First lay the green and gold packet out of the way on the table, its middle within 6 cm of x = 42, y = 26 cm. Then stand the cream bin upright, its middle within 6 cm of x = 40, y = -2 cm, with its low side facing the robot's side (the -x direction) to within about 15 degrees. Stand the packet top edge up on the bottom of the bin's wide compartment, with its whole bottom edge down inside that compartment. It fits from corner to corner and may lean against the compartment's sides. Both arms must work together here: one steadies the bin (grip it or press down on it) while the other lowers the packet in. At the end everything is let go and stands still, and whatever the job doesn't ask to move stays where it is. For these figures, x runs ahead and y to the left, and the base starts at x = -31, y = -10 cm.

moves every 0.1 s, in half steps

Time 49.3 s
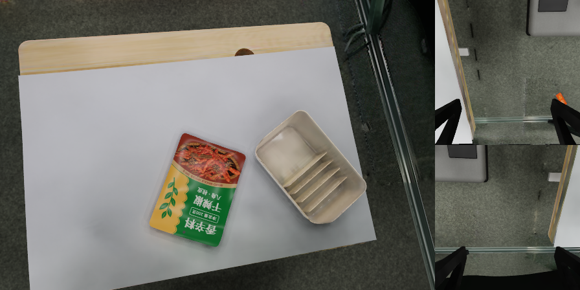C577 R596673199499600501482499598089e660588155 L510675186499600502514502401089e463589125

B505502498
B510503499
B515504500
B518505500
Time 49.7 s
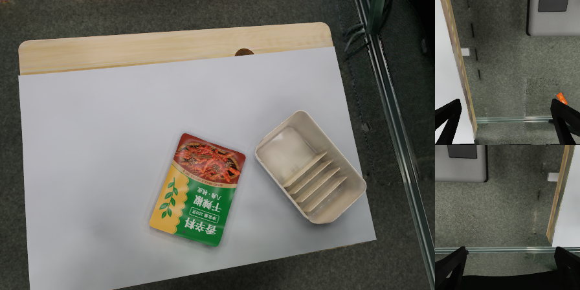C577 R596673201499600501483499598089e660588157 L509675188499600502514502401089e462589127

B519505500
B519506500
B518506500
B518506500
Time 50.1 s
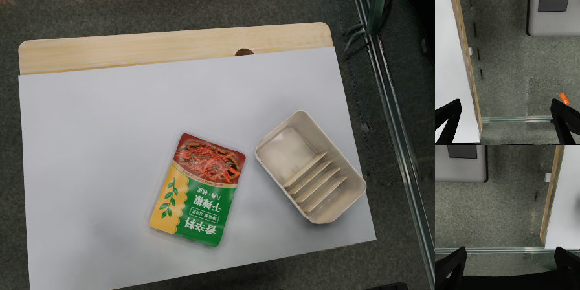C577 R594673205499600501483499598089e658588161 L507675193499600502514502401089e460589131

B518506500
B519506500
B519505500
B519505500
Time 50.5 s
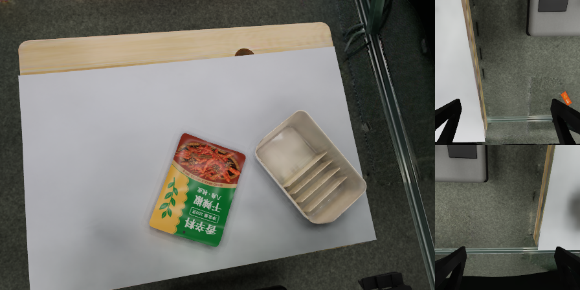C577 R592673210499600501483499598089e656588165 L505675197499600502514502401089e458589135

B519505500
B519506500
B519506500
B519506500
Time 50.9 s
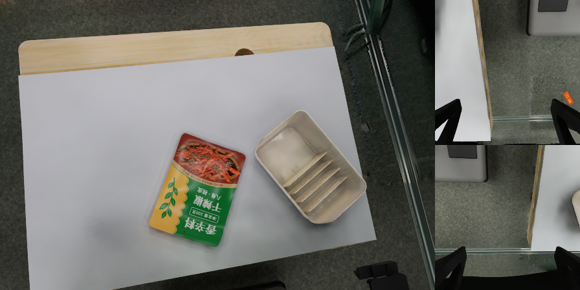C577 R590673214499600501483499598089e654588170 L503675201499600502514502401089e456589140

B519506500
B518506500
B518506500
B518506500
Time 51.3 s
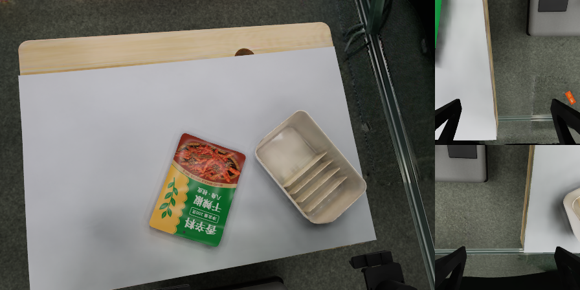C577 R588673219499600501483499598089e652588174 L501675206499600502514502401089e454589144

B519506500
B519505500
B519505500
B519505500
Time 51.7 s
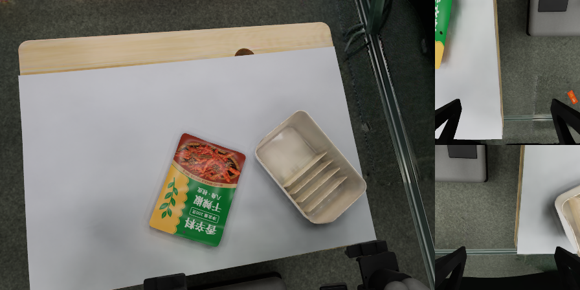C577 R586673223499600501483499598089e650588179 L499675210499600502514502401089e452589149

B519506500
B519506500
B519506500
B518506500
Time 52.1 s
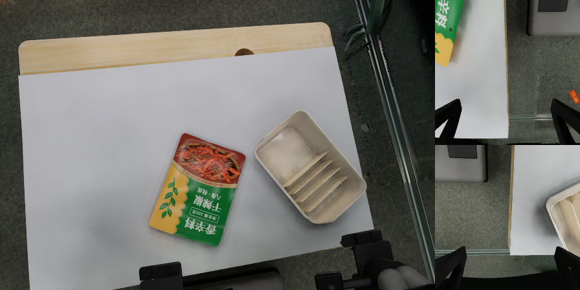C577 R584673228499600501483499598089e648588183 L497675215499600502514502401089e450589153

B518506500
B518506500
B519506500
B519506500
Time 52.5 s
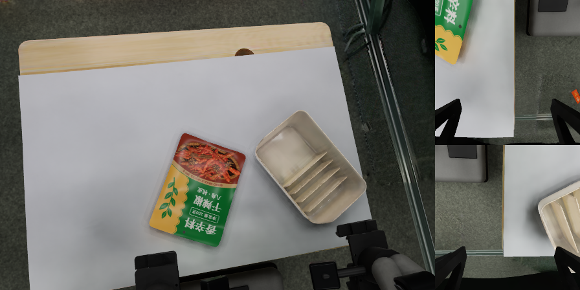C577 R582673232499600501483499598089e646588187 L495675219499600502514502401089e448589158

B519505500
B519505500
B519505500
B519506500
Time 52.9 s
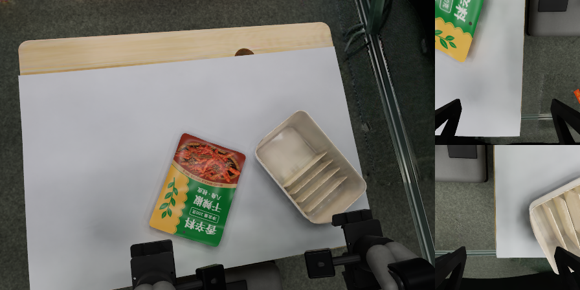C577 R580673236499600501483499598089e644588192 L494675224499600502514502401089e447589162

B519506500
B519506500
B518506500
B518506500
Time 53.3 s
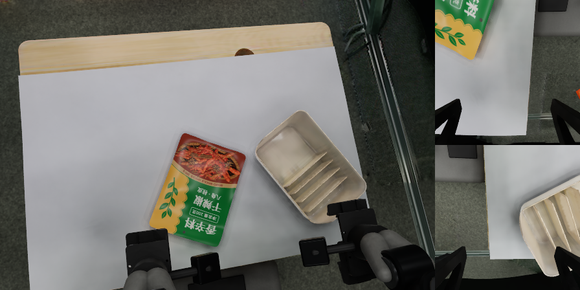C577 R578673241499600501483499598089e642588196 L491675228499600502514502401089e445589167

B518506500
B519506500
B519506500
B519505500
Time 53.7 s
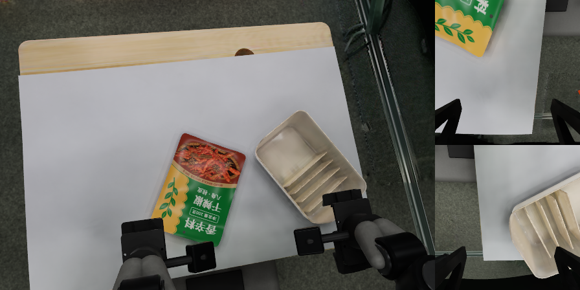C577 R576673245499600501483499598089e640588201 L489675232499600502514502401089e443589171

B519505500
B519505500
B519506500
B519506500
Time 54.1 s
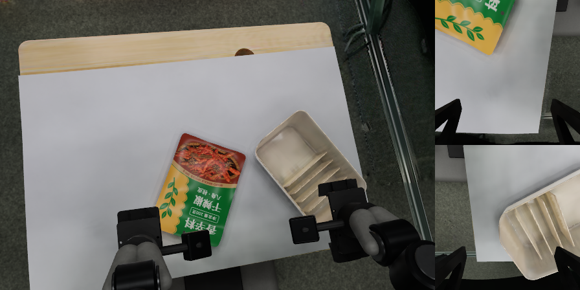C577 R574673250499600501483499598089e638588205 L488675237499600502514502401089e441589175

B514505500
B509503500
hold
hold
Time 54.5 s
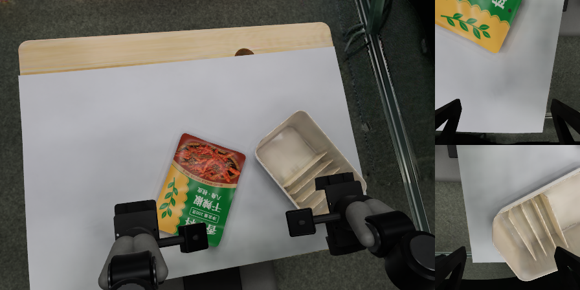C577 R573673252499600501483499598089e637588208 L487675239499600502514502401089e440589178

hold
hold
L514518488510510500484
L530536474522522499484
L538546465527524498478
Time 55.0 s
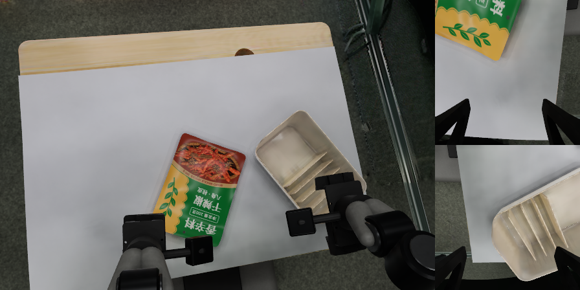C577 R573673252499600501483499598089e637588208 L490680237500599512505512401069e439590176

L531540472529520498488e502502486
L525536484533518497481e504498490
L522532491535518497489
L520530501537516498482
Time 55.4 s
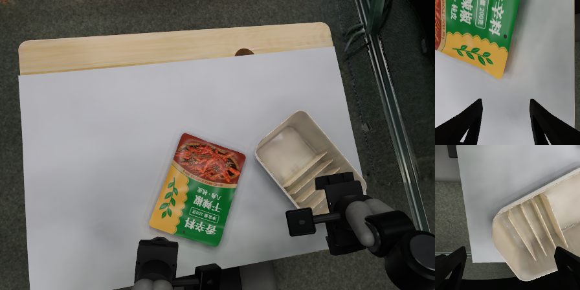C577 R573673252499600501483499598089e637588208 L495686234504593536493536407044e439592173

L522538489533514495489
L521540485531514493483
L522536489533514493490e503532509
L520536491534512491493e504538513
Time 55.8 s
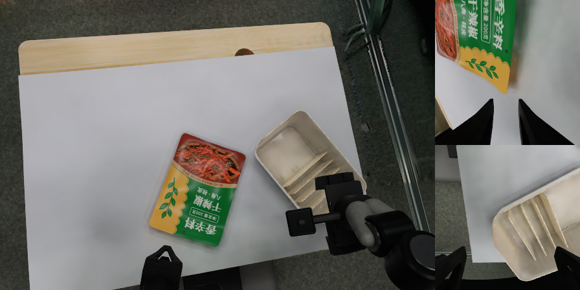C577 R573673252499600501483499598089e637588208 L498693232511582557487558419024e439598173

L521534495534512491500
L521532497534510489500
L521532493530508490500
L515522496519506493500
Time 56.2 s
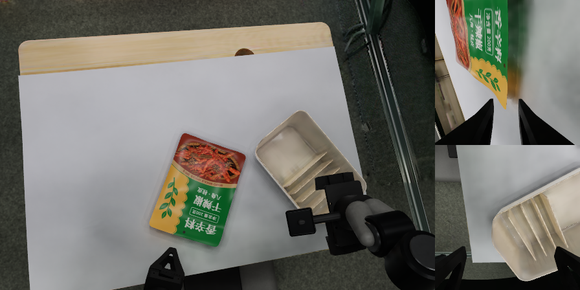C577 R573673252499600501483499598089e637588208 L501699231519567572486574434024e440608173

L512516498519504493500e499544478
L510512502521504493500e498550463
L508522487515504492500
L510522477507502493500
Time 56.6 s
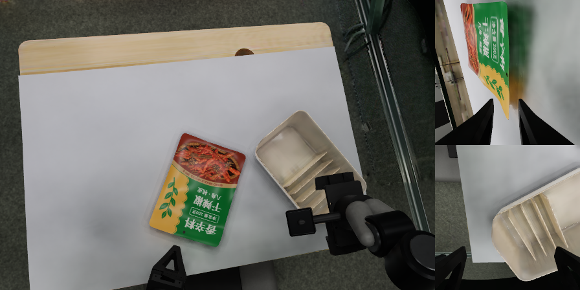C577 R573673252499600501483499598089e637588208 L503702233524556580487583446024e440617168

L507514491513502494500
L507510493515502494500
L509516483513502494500
L512518478509502491500
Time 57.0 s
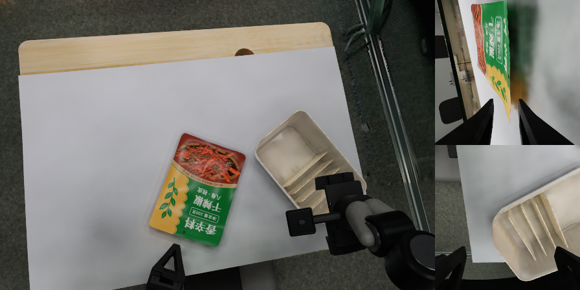C577 R573673252499600501483499598089e637588208 L503703234526545586489589457024e440625160

L511514483507502493500
L511510481
L508504487
L504496499
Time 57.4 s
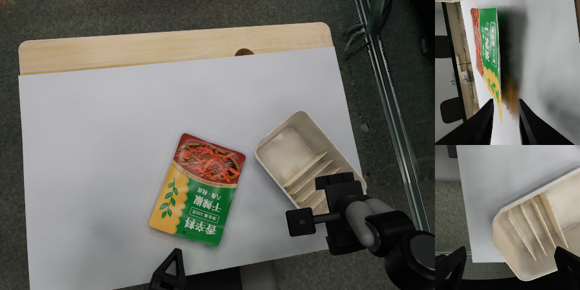C577 R573673252499600501483499598089e637588208 L504705232527544586491590457024e441628155

L504496503
L502496502
L502496502
hold
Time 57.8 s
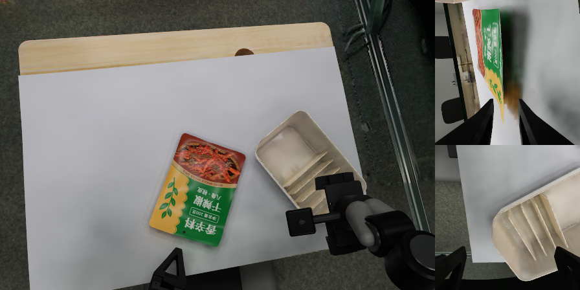C577 R573673252499600501483499598089e637588208 L504705232527543586491590458024e442629155

hold
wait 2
L510510526
L518518553
L521522560
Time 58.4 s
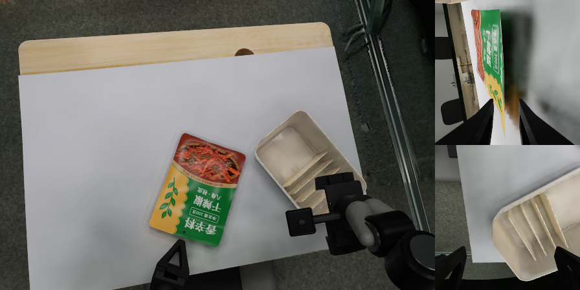C577 R573673252499600501483499598089e637588208 L506706238528542586491590458024e443633156

L518518551e525548496
L511518532e520538487
L510518512
L513518494496502497476
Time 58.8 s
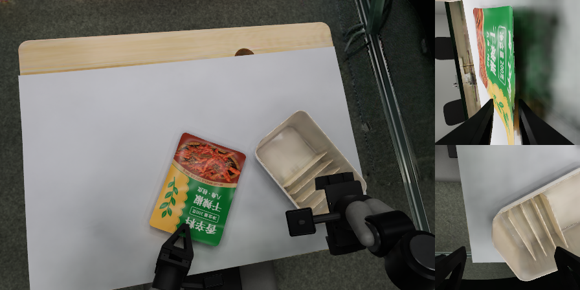C577 R573673252499600501483499598089e637588208 L508708245528541587491591460017e446638155

L504510499498500500476
L500506498498500500489
L500506498
L500506498
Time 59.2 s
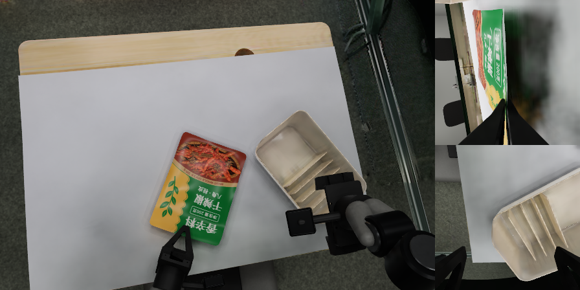C577 R573673252499600501483499598089e637588208 L508708245528541587491591460002e446638155

L500506498
L500506498
L500472498
L498436498
L498410500
L493408503
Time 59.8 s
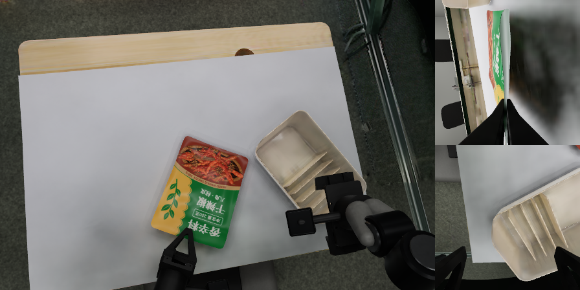C577 R573673252499600501483499598089e637588208 L509698243529543585491590457002e443632156

L493438507
L495472507
L495494503
L495494503
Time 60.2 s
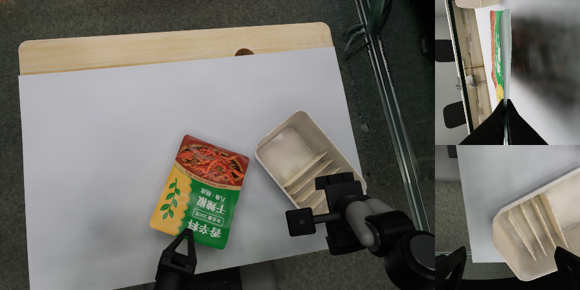C577 R573673252499600501483499598089e637588208 L509693243529543585490590458002e441628156

L495494503
L497494504
L497492504
L499494504
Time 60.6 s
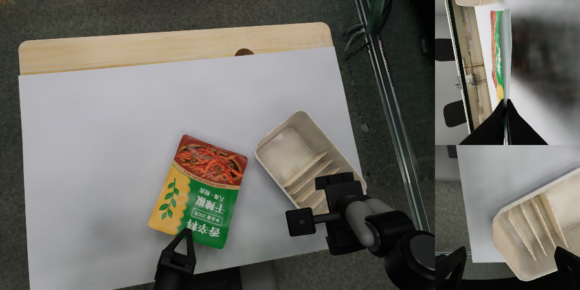C577 R573673252499600501483499598089e637588208 L508693244528543586490590458001e441628156

L499494504
L499494504
L500496502
hold
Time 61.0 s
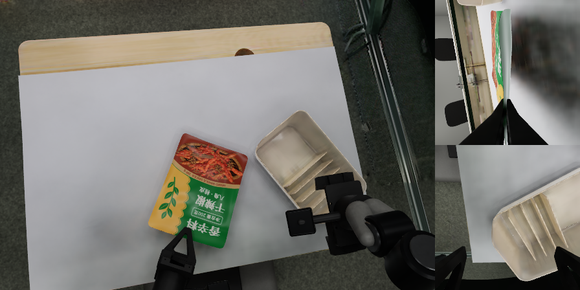C577 R573673252499600501483499598089e637588208 L508692244528542586490590458001e440627157

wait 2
L471500504
L442500507500504500499
L426502509501506504499
L424506508499506504499
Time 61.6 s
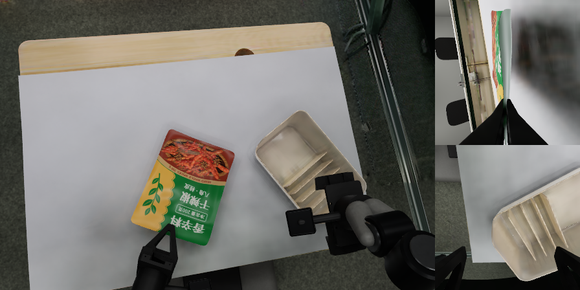C577 R573673252499600501483499598089e637587208 L498691246530541586491591459001e437619158

Re491480503 L424510504498506502499
Re490476502 L426506507500506502499
R499496508 L424504508
R497496508 L426504507500504502499
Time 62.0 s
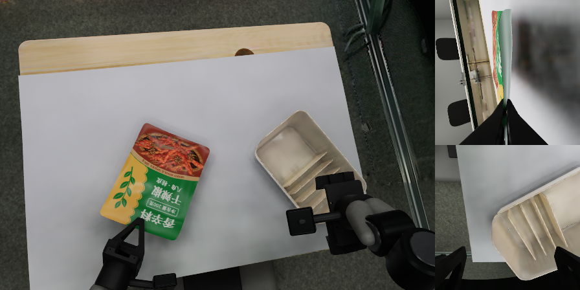C577 R573673253499600502483498598089e636585208 L482690250531540586487592462001e435612159

L434512496496506501499
R501498496 L443526473488506496499
R501492496e487454518 L432518481492504497499
R498494500e488464514 L430504497
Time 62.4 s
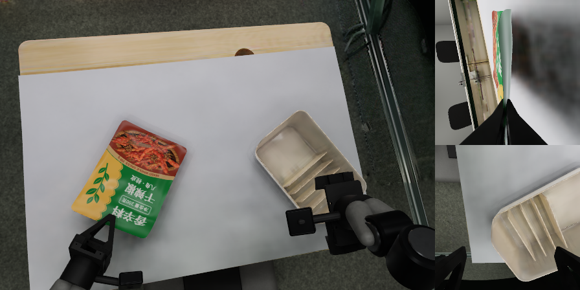C577 R573673252499600501483499599089e635581210 L468693250535541584486591461001e435612155

L434502498496502497499
R497504506 L431502499496504497499
R502514498 L427510499
R522512501502490500482 L427512499496502499499
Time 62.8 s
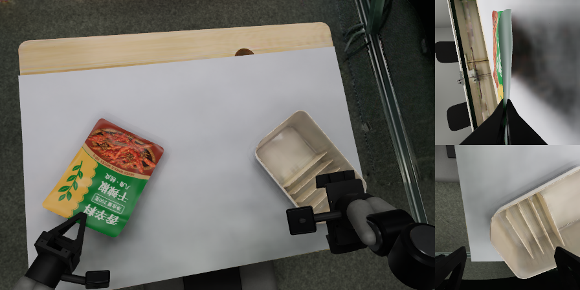C577 R573673253498600502481498598085e635578210 L455693251537542583486591460001e437614153

R539512498502480500482 L431508503498504498499
R556506503502480498491 L425502511500504500499e523556485
R564506508502476498483e510460459 L431518512e533572495
R566512504502470498482e510464459 L442538509500500500499
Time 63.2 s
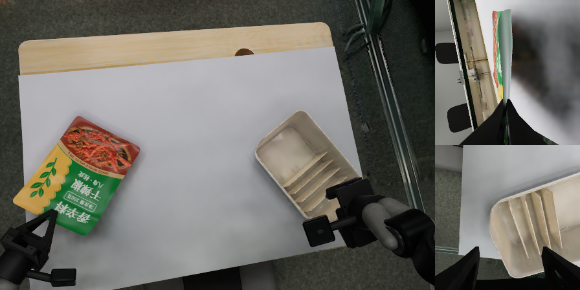C577 R581675252496600503463496593057e637574205 L441696252539542582484591461001e441625152

R564516506504470499474 L469562503
R556518507504474501486 L491560509
R540516504504482501493 L499550506
R538524500504478501500 L504540499
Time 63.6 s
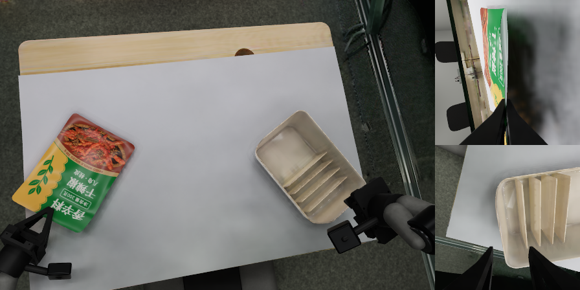C577 R590678255495600506446492584036e639571200 L438705254539540583484592463001e451639157

R539534498502470500500 L507534491494500497499
R533526497500482500500 L504524490494500497523
R515512496 L504518490494500497523
L504512490496500499517
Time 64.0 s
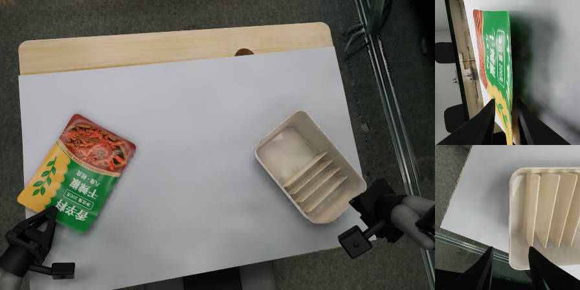C577 R595681255495600506437492578036e639571199 L438708253540541582485591462022e455644159

L499508494e493496495
L499508492e491496495
L502510490e491496495
L501508492
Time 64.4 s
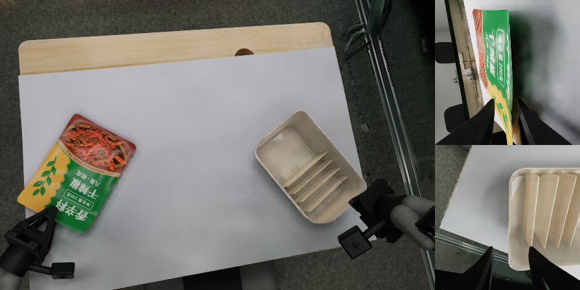C577 R594681255494600506437491577036e639571199 L438708253539541582484591462022e455644159

L489496478e491494478
L485486463e489492464
L484486457
L490492474
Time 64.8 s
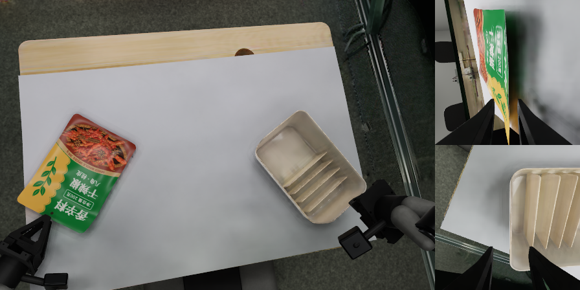C577 R595682254494600506438491578036e639571199 L435706248539541582484591462022e455643155

L495494481
L495490481e507508483
L491488478e509510481
L495492483
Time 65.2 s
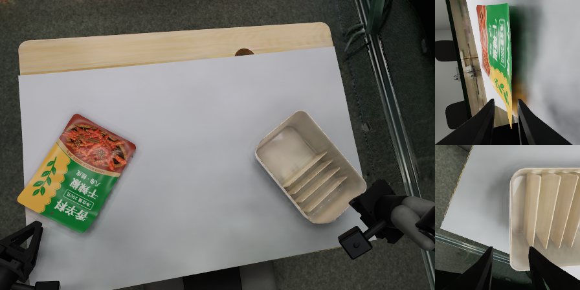C577 R595682254494600506438491578036e639571199 L433703245539541582484591462022e455643152

L504500484
L500500486
L496494489
L498492490e509510491
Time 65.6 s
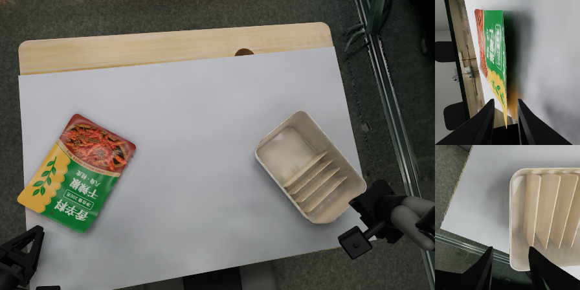C577 R595682254494600506437491578036e639571199 L433704243539542582484591461022e456644151

L498492490e511512492
L499496494
L505502495
L505502495
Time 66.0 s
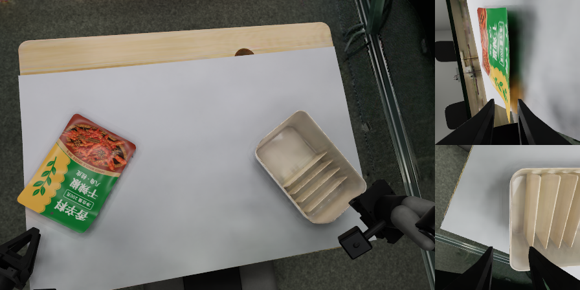C577 R595682254494600506437491578036e639571199 L432703242539541582484591462022e457644151

L505500497
L505500497
hold
hold
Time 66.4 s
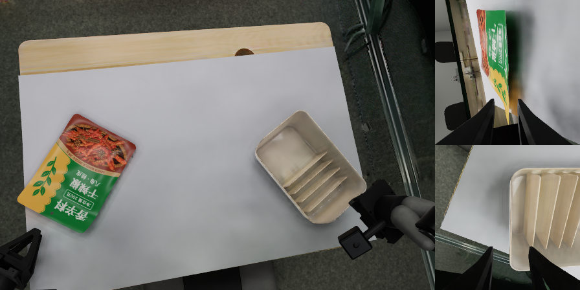C577 R595682254494600506437491578036e639572200 L433703242540542582484591462022e457645151

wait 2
R499526504
R497556506
R496552501
R494544501
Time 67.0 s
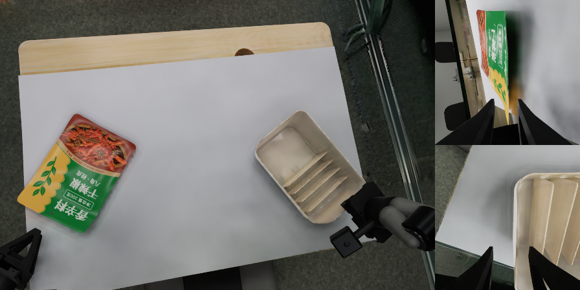C577 R594691254494600505437492578036e638577204 L433703242540542582484591462022e457645151

R497544508
R499532506
R496520499
R497512506
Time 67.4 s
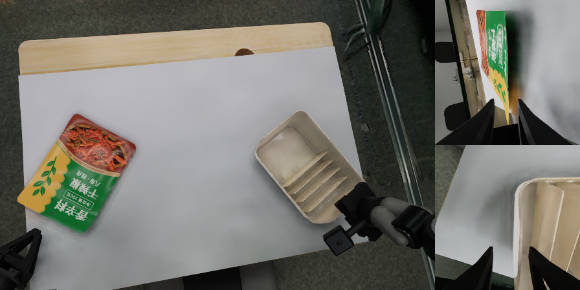C577 R594697254494600505437492578036e637581207 L433703242540542582484591461022e457645151

R501506508502500498465
R499500504502500498465
R501496504502500500478
R501496504
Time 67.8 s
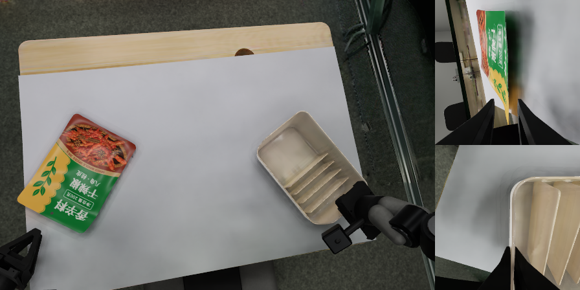C577 R594698255494600506437492577003e637582207 L433703242540542582484591461022e457645151

hold
hold
R502462502
R500426500
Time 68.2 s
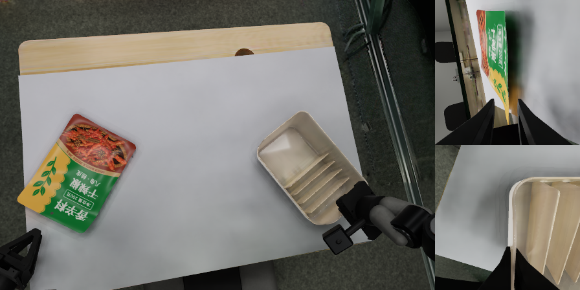C577 R593694255494600506437492577003e637581206 L433703242540542582484591461022e457645150

R502438502
R503470509
R504494503
hold
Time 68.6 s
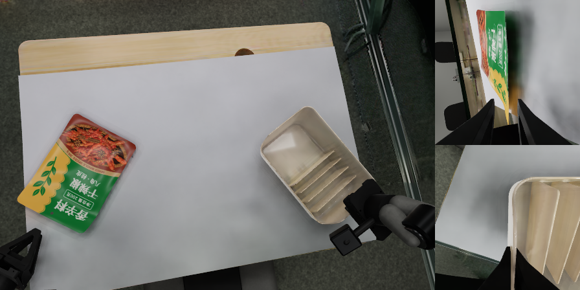C577 R594689255494600506437491577003e638576204 L433703242540542582484591461022e457645151

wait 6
R500496500
R500496502
R498496502
R476498512500486500498
R456498525500470500498
R438496537502460500498
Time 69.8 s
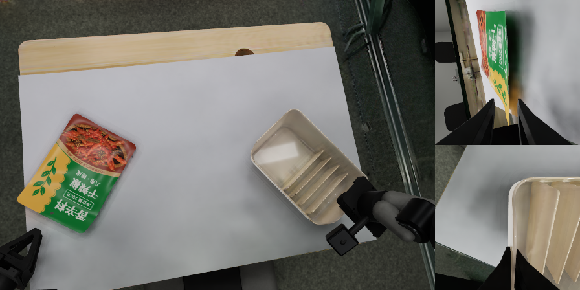C577 R589689257493600504428492569003e637578207 L433703242540542582484591462022e457645151

R435494539502462500498
R440498535502462500498
R440500533502462500498
R438498533502462500498
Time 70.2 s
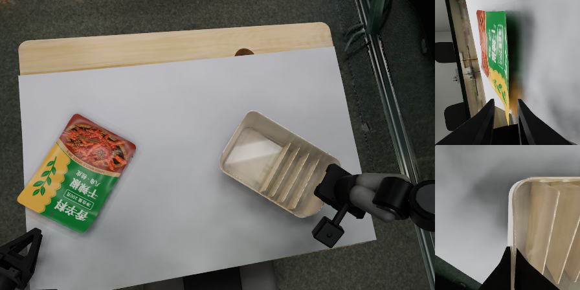C577 R578689264492600503412492547003e632583215 L433703242540542582484591462022e457645151

R436498533502462500498
R436498533500462500498
R438498533500462500498
R436498533502462502498
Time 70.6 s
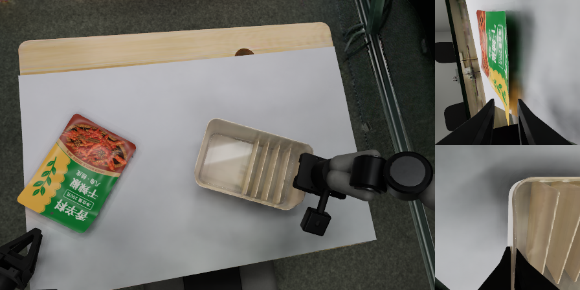C577 R568689269492600501404492526003e626587222 L433703242540542582484591462022e457645151

R437500531500462502498
R433502530500460502498
R433502530500462502498
R451500515500476502498
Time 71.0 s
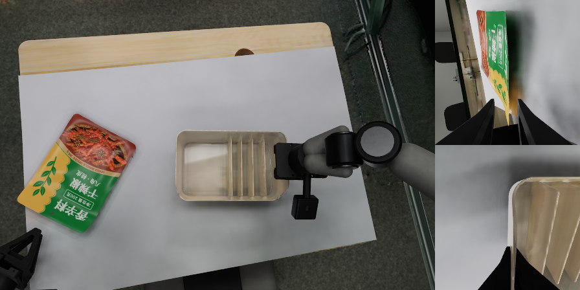C577 R557690276493600499400493497003e615593230 L433703242540542582484591462022e457645151

R458506512499482504498
R462512512499480504498
R463514517501482504498
R469518501499490504498
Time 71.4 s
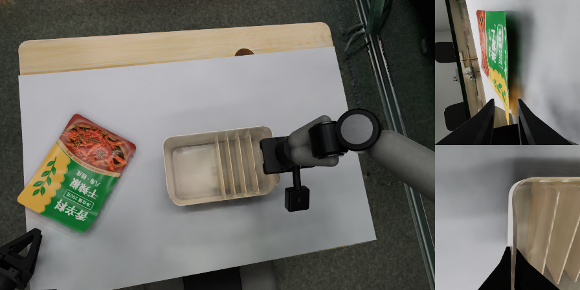C577 R552692280493600499401493485003e609596233 L433703242540542582484591462022e457645151

R480520497
R492518499
R494514501499498504498
R490510502
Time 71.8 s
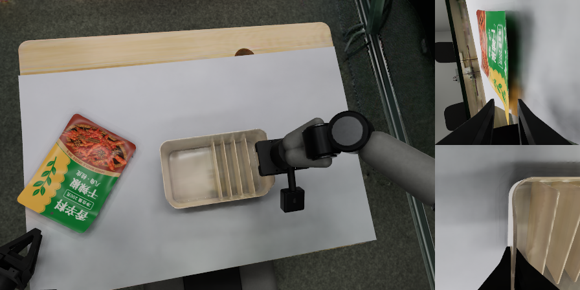C577 R551695279493600498402492484003e607599234 L433703242540542582484591462022e457645151

R488510500
R490510498
R494514497
R496514497
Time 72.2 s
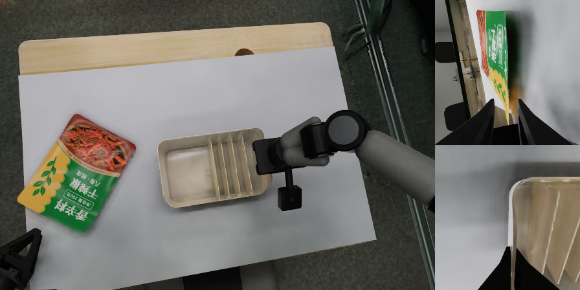C577 R550696280491600499402491484003e606600234 L433703242540542582484591462022e457645151

R499510496
R499506496
R499506496
R499506496
R499506496
R499504496
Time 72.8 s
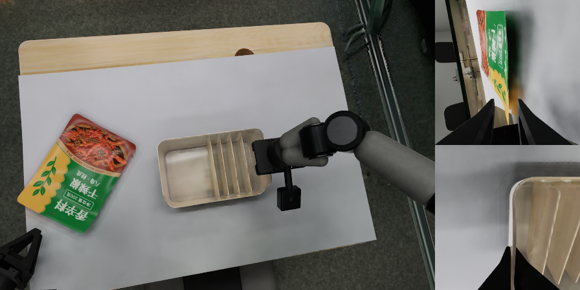C577 R549697280491600498402491484003e606600234 L433703242540542582484591462022e457645151

hold
hold
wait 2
L510514524
L521528548
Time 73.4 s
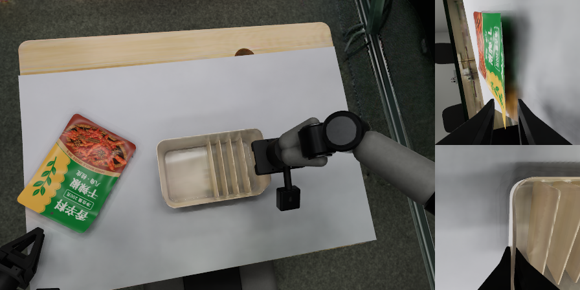C577 R549697280491600498402491483003e606601234 L434706243540543581484590460022e457645152

L519520547
L509506544
L508510540
L509510534
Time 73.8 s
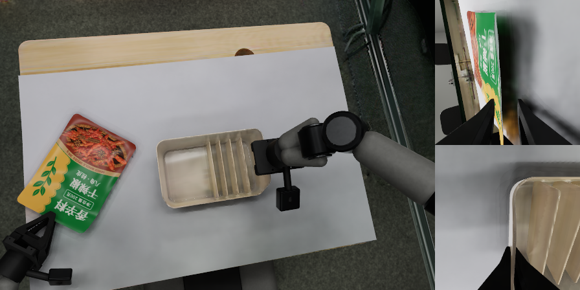C577 R549697280491600498402491484003e606601234 L438709251540543581484590460022e458646159

L508504526
L500500514502500498477
L499498508502502498477
L497500504502500500489
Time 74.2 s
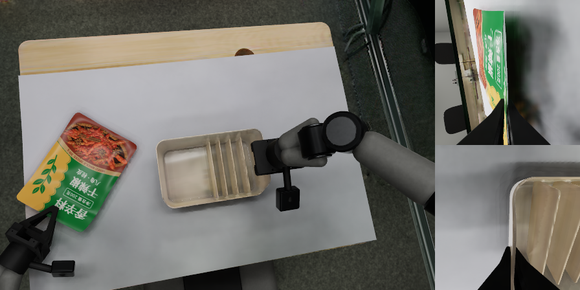C577 R549698280490600498402490484003e606601234 L438708254540540582485591462003e459647162

L499508496
L499510496
L499512494
L499508496
L499460496
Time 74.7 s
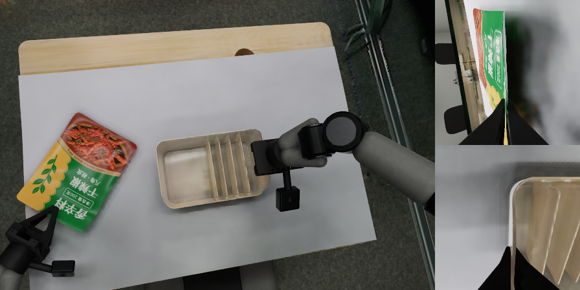C577 R549697280490600498402490483003e606601234 L438708254540541582484591462002e459648161

L501412496
L502430498
L508474501
L509492505505502495499
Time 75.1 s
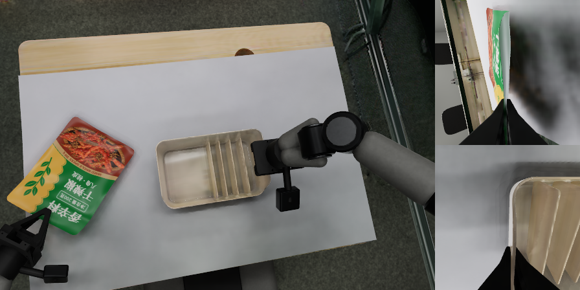C577 R549697280491600498402490483003e606601234 L438699253539545580482589459001e461649155

L503490507505502497499
L503488507505502497499
L505486509507500497499
L503488509
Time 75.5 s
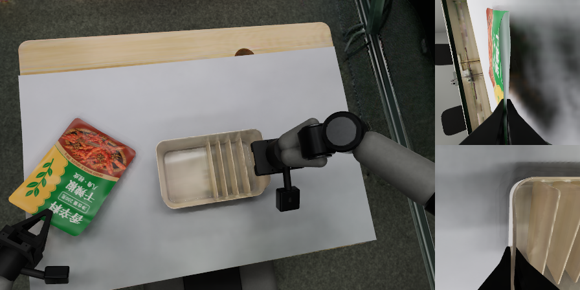C577 R549697280491600498402490483003e606601234 L438699253540544580483590459001e461649155

L501490506
L501494504
L499496504
hold
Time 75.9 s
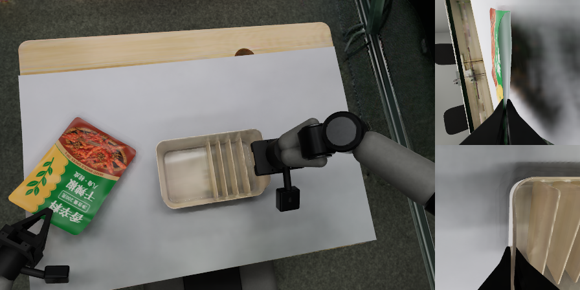C577 R549697280491600498402490483003e606601234 L438698253540543581484590461001e461649155

hold
hold
hold
L493456505489506506499
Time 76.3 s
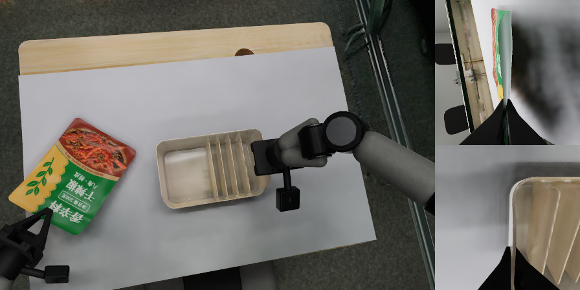C577 R549697280491600498402490483003e606601234 L439697253540543580484590459001e460648155

L484410510478512511499
L475382516475520518499
L473390516473524520499
L477400517472528522499e404390520
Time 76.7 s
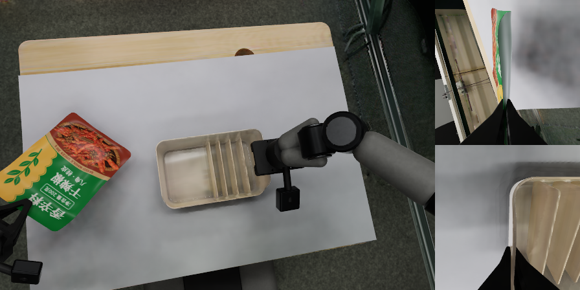C577 R549697280491600498402490483003e606601234 L435678256544557569474582449001e452640155

L479402521474530524499e407372536
L480412523474528526499
L478416525476526527499
L486422526480528525499
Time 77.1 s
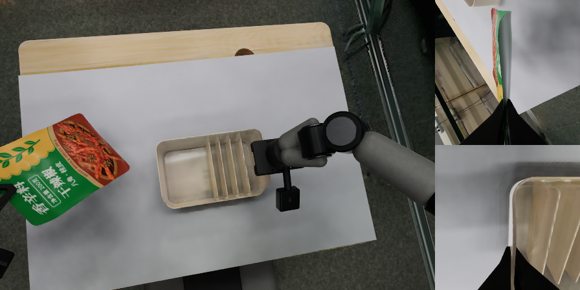C577 R549697280491600498402490483003e606601234 L435660261548575545450566444001e437614166

L491420529484530526499
L499418534488530526499
L508418538490530527499
L522428538492530525499
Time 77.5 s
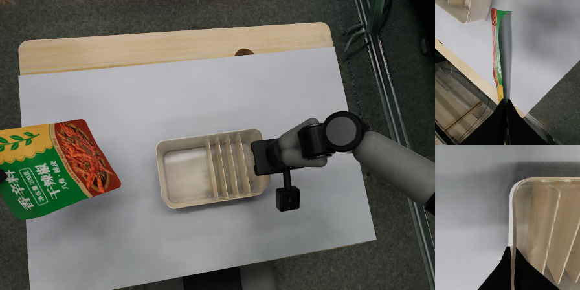C577 R549697280491600498402490483003e606601234 L436648266542587525428549450001e437597182

L529436537492532525499
L537446534492532523499
L543450533494532523499
L554456531496534524499
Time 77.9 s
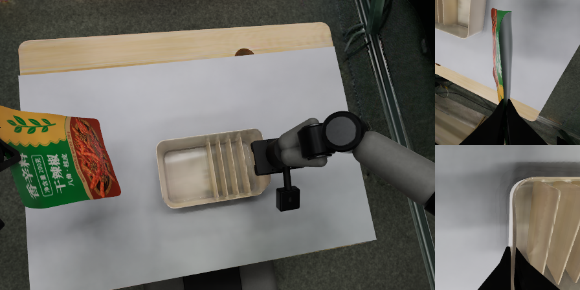C577 R549697280491600498402491483003e606600234 L445640271532594512413534464001e443584195

L557462521494536523499
R503498496 L564462518495536521499e550408544
R501498496e502498500 L568456521497536522499e550424540
L539464520502522516499
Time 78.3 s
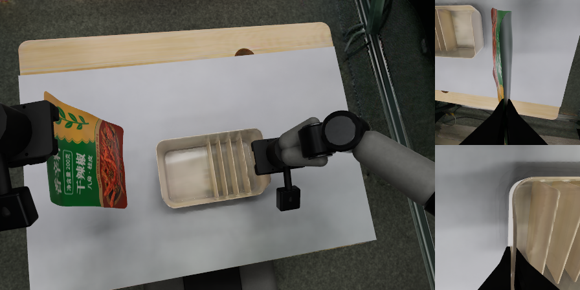C577 R549697280491600498402490484003e604598234 L459634274520598502403520486001e450571202

R501508496 L536480514502518514499
R500506498 L542494502499524520499
L540498502499520518499
L555488512504522515499e530478513
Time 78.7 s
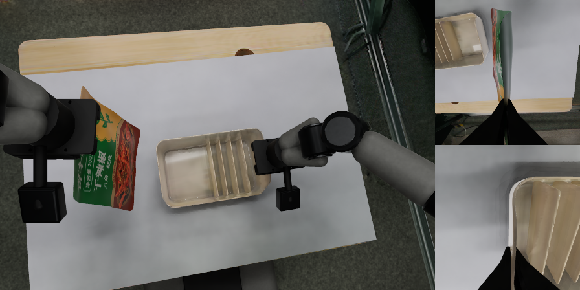C577 R549697280491600499402491484003e604599234 L468633275512599499401512500001e454568205

L555492509503524519499e532474513
L546494505503522517499
L557494511504522513499
L558498507505524517499e532486513
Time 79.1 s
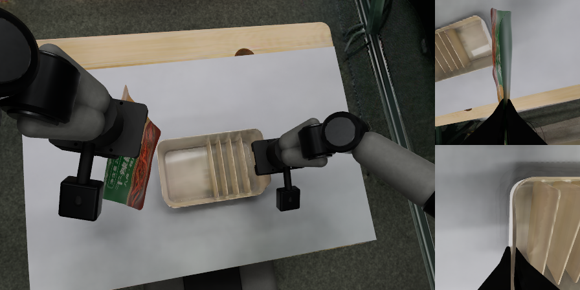C577 R549698280491600499402491484003e604599234 L480633276502600499401502517001e458564208

L550502504504522517499
L562498507506524513500
L557498509506522513500
L552504504506522515500e535490511
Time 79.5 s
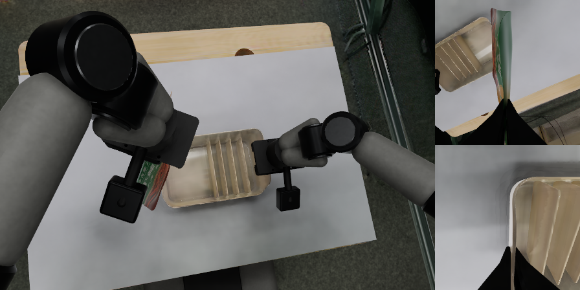C577 R549698280491600499402491484003e604599234 L493634275495600501406495533001e463562211

L531504507504514511500
L525498508505512507500
L523498508505510507500
L523500508505510507500e522492503
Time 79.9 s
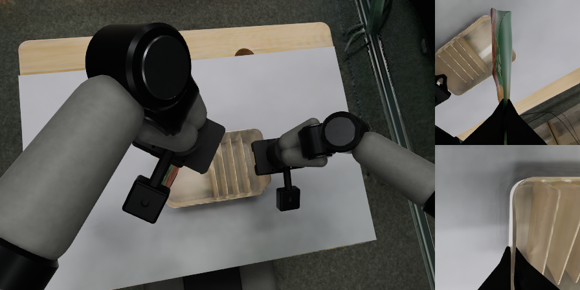C577 R549698280491600499402491484003e604599234 L499634275492600503409491541001e467562213

L521500507505510505500e524490502
L517500507505508505500
L509498507505506505500
L507498507503504505500
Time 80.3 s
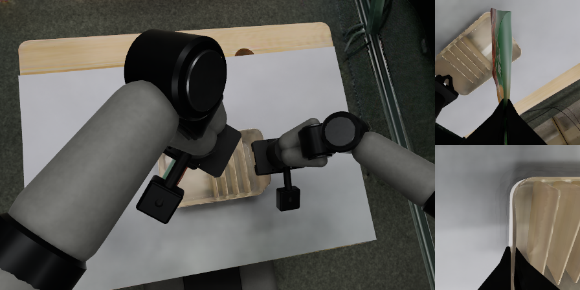C577 R549698280491600499402491484003e604599234 L504635275491599505412489546001e469560214

L503500507503504505500e516496498
L503500507503504505500
L501498508503502505500
L503500509503502505500
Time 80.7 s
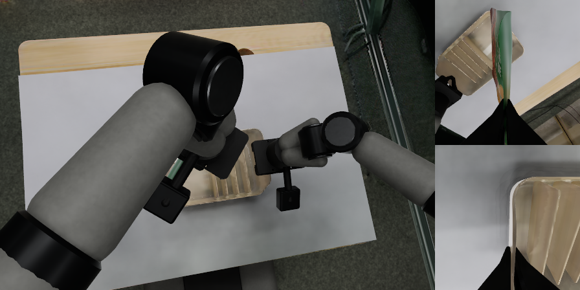C577 R549698280491600499402491484003e604599234 L506635275490599506413489548001e471559214

L501498508
L493498507e513494494
L489498508e511492494
L490496511
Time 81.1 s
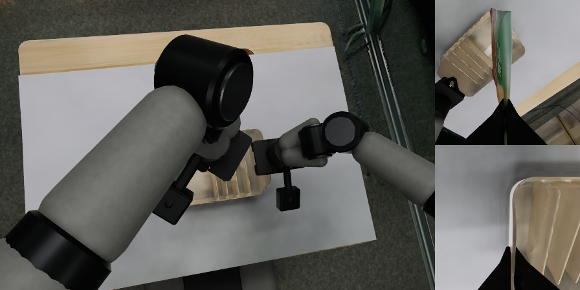C577 R549698280491600499402491484003e604599234 L507636275489599506414488549001e472558214

L492496511
L491498509
L493498507
L493498505
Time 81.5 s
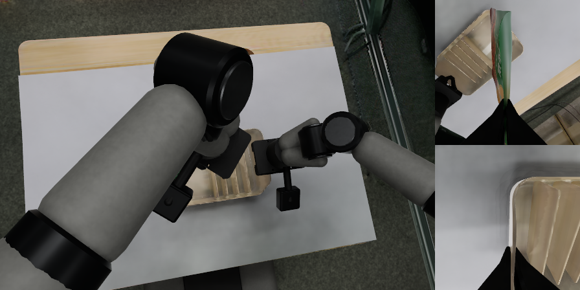C577 R549698280491600499402491484003e604599234 L506635276489599506414487549001e472558214

L495498503
L496498501
hold
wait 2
L496524497505500497500
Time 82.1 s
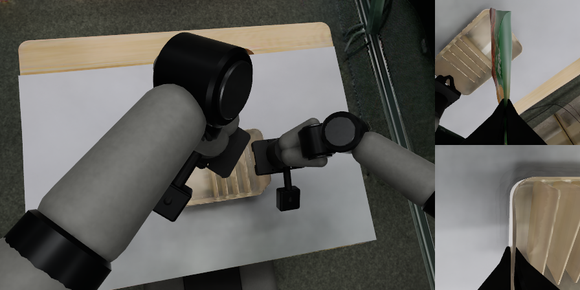C577 R549698280491600499402491484003e604599234 L506636276489599508414486548001e471559214

L491552495507498491500
L490574488501498492500
L489574490497498495500
L501562496
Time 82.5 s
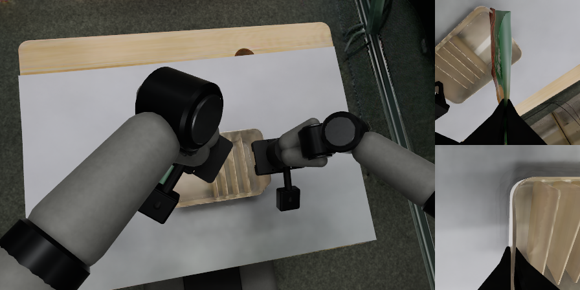C577 R549698280491600498402491484003e604599234 L503648276490599511412487546001e467566214

L509534495e505510505
L509528495e507504505
L506524501
L502526502
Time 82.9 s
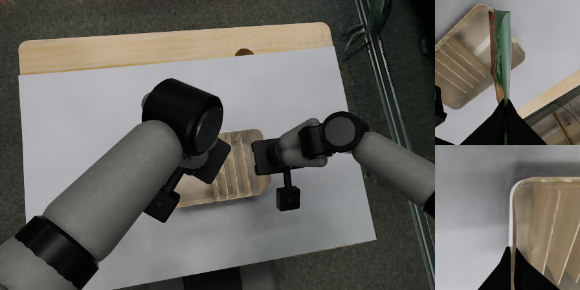C577 R549698280491600498402491484003e604599234 L503654276491599511413487547001e467568215

L505526495
L505522495
L505518497
L503514496
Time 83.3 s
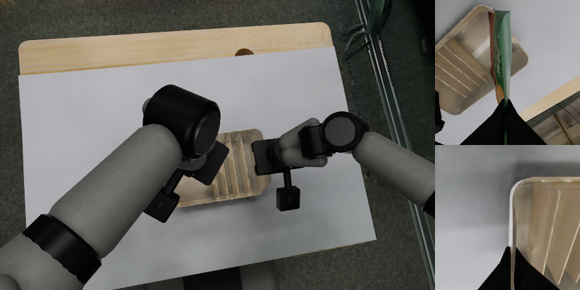C577 R549698280491600498402491484003e604599234 L503658276491599511413487547001e467571215

L503514494
L503514496
L503514496496500497500
L503512496
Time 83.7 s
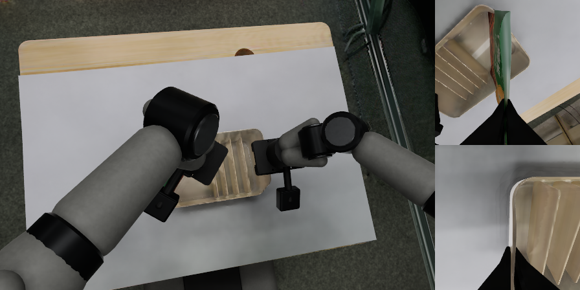C577 R549698280491600498402491484003e604599234 L503660276492599510413488547001e467572216

L503506496
L503502496
hold
hold
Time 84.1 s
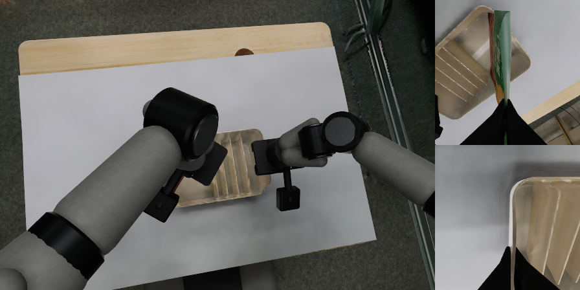C577 R549698280491600498402491484003e604599234 L503661276492599510413488547001e467573216

hold
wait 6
L506506499
L513512496
L511514496
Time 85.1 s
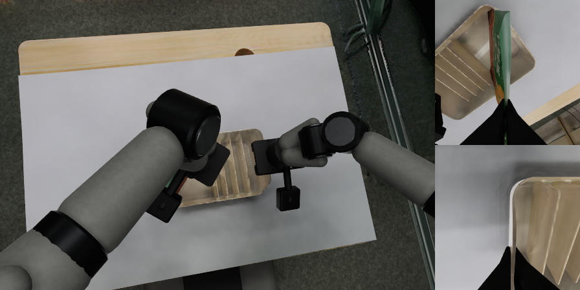C577 R549698280491600498402491484003e604599234 L505662276493599510413489547001e468573216

L504512499
L498508498
L498506498
L498504498502500500540
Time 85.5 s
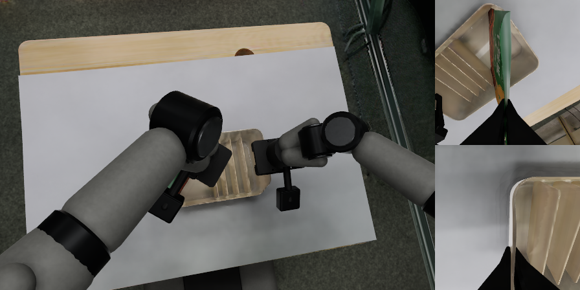C577 R549698280491600498402491484003e604599234 L506663276494599510412490547005e468574216

L498504500502500500540
L496504497500500502540
L497504495500500502523
L499502496500500502510
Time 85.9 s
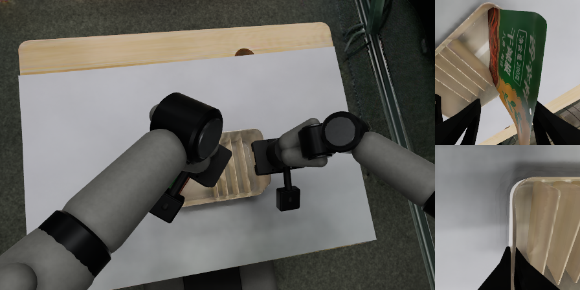C577 R549698280491600498402491484003e604599234 L506664276493599510413489547051e468574216

hold
hold
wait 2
R500498500500500500530 L496468501
R500498500500500500530 L491438505
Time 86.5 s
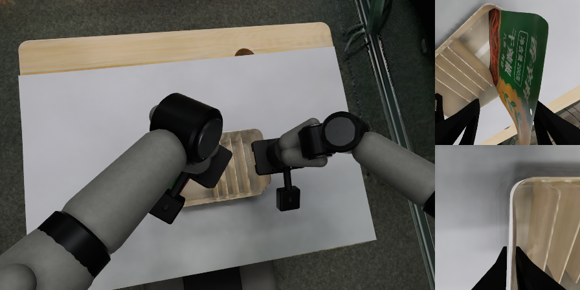C577 R549698280491600498402491484018e604599234 L506662275493599510412489547052e468573216

R500498500500500500523 L487430508
R502466502500500500505 L484418512
R504436503 L485410506
R505434507 L493434507
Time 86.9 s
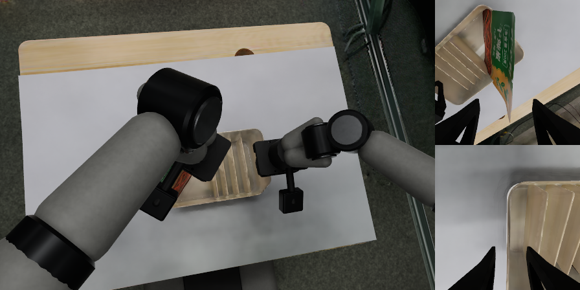C577 R549692279490599497402490484031e606596234 L503647278492599511413488547052e467566214

R509454509 L497468506
R506470503 L499496496
R504478499 L499500492e508484499
R502478500 L499500492e510482500
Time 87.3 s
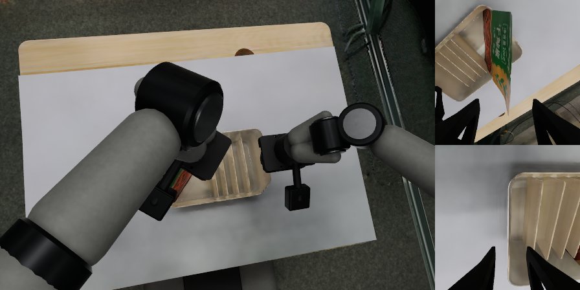C577 R550687280490600498402490484031e608592233 L502646276492599509413488547052e468563213

R502480500 L500494502
R500482500 L507488507
R500484498
R502484500
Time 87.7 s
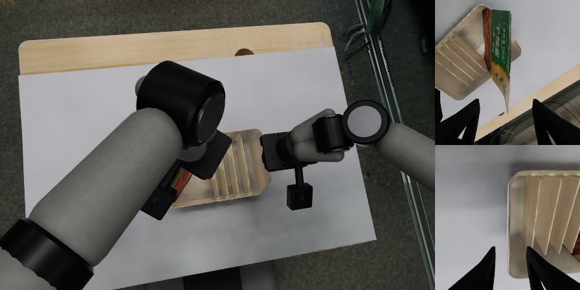C577 R550684280490600498402490484031e609591233 L502645277492599510413488547052e468562213

R502486500
R502490500
R500492498
R498492498
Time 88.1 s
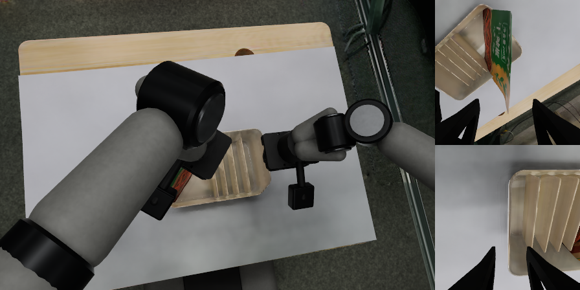C577 R550683280490600498402490484031e609590233 L502645277493599510413489547052e469562213

R500494498
R500494500
hold
hold
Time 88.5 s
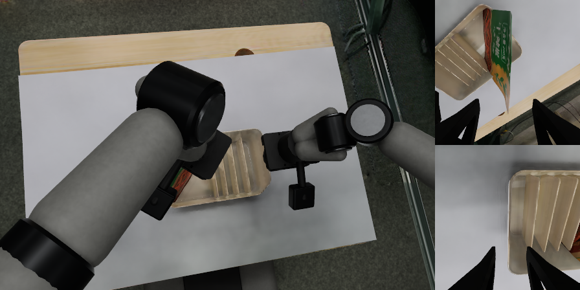C577 R550683280491600498402490484031e609590233 L502645277493599510413489547052e469562213

hold
hold
hold
hold
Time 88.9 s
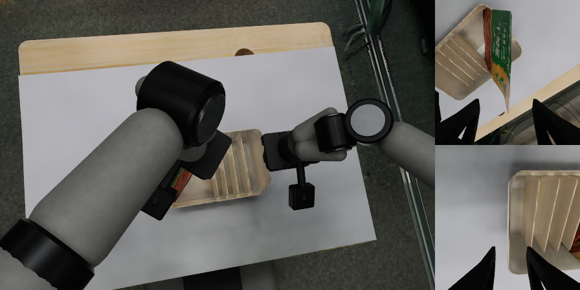C577 R550683280491600498402490484031e609590233 L502645277493599510413489547052e469562213

hold
hold
hold
hold
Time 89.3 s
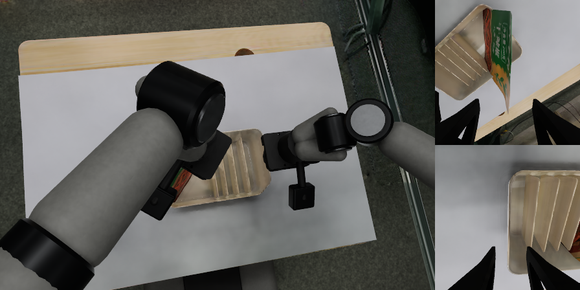C577 R550683280491600498402490484031e609590233 L502645277493599510413489547052e469562213

hold
hold
hold
hold
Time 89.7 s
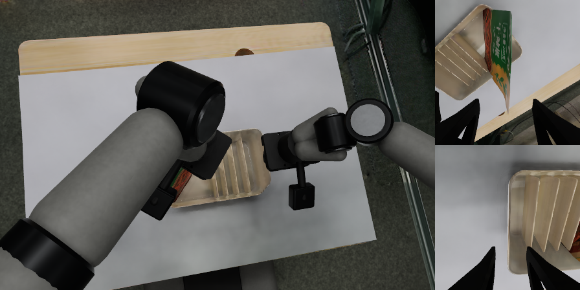C577 R550683280491600498402490484031e609590233 L502645277493599510413489547052e469562213

done
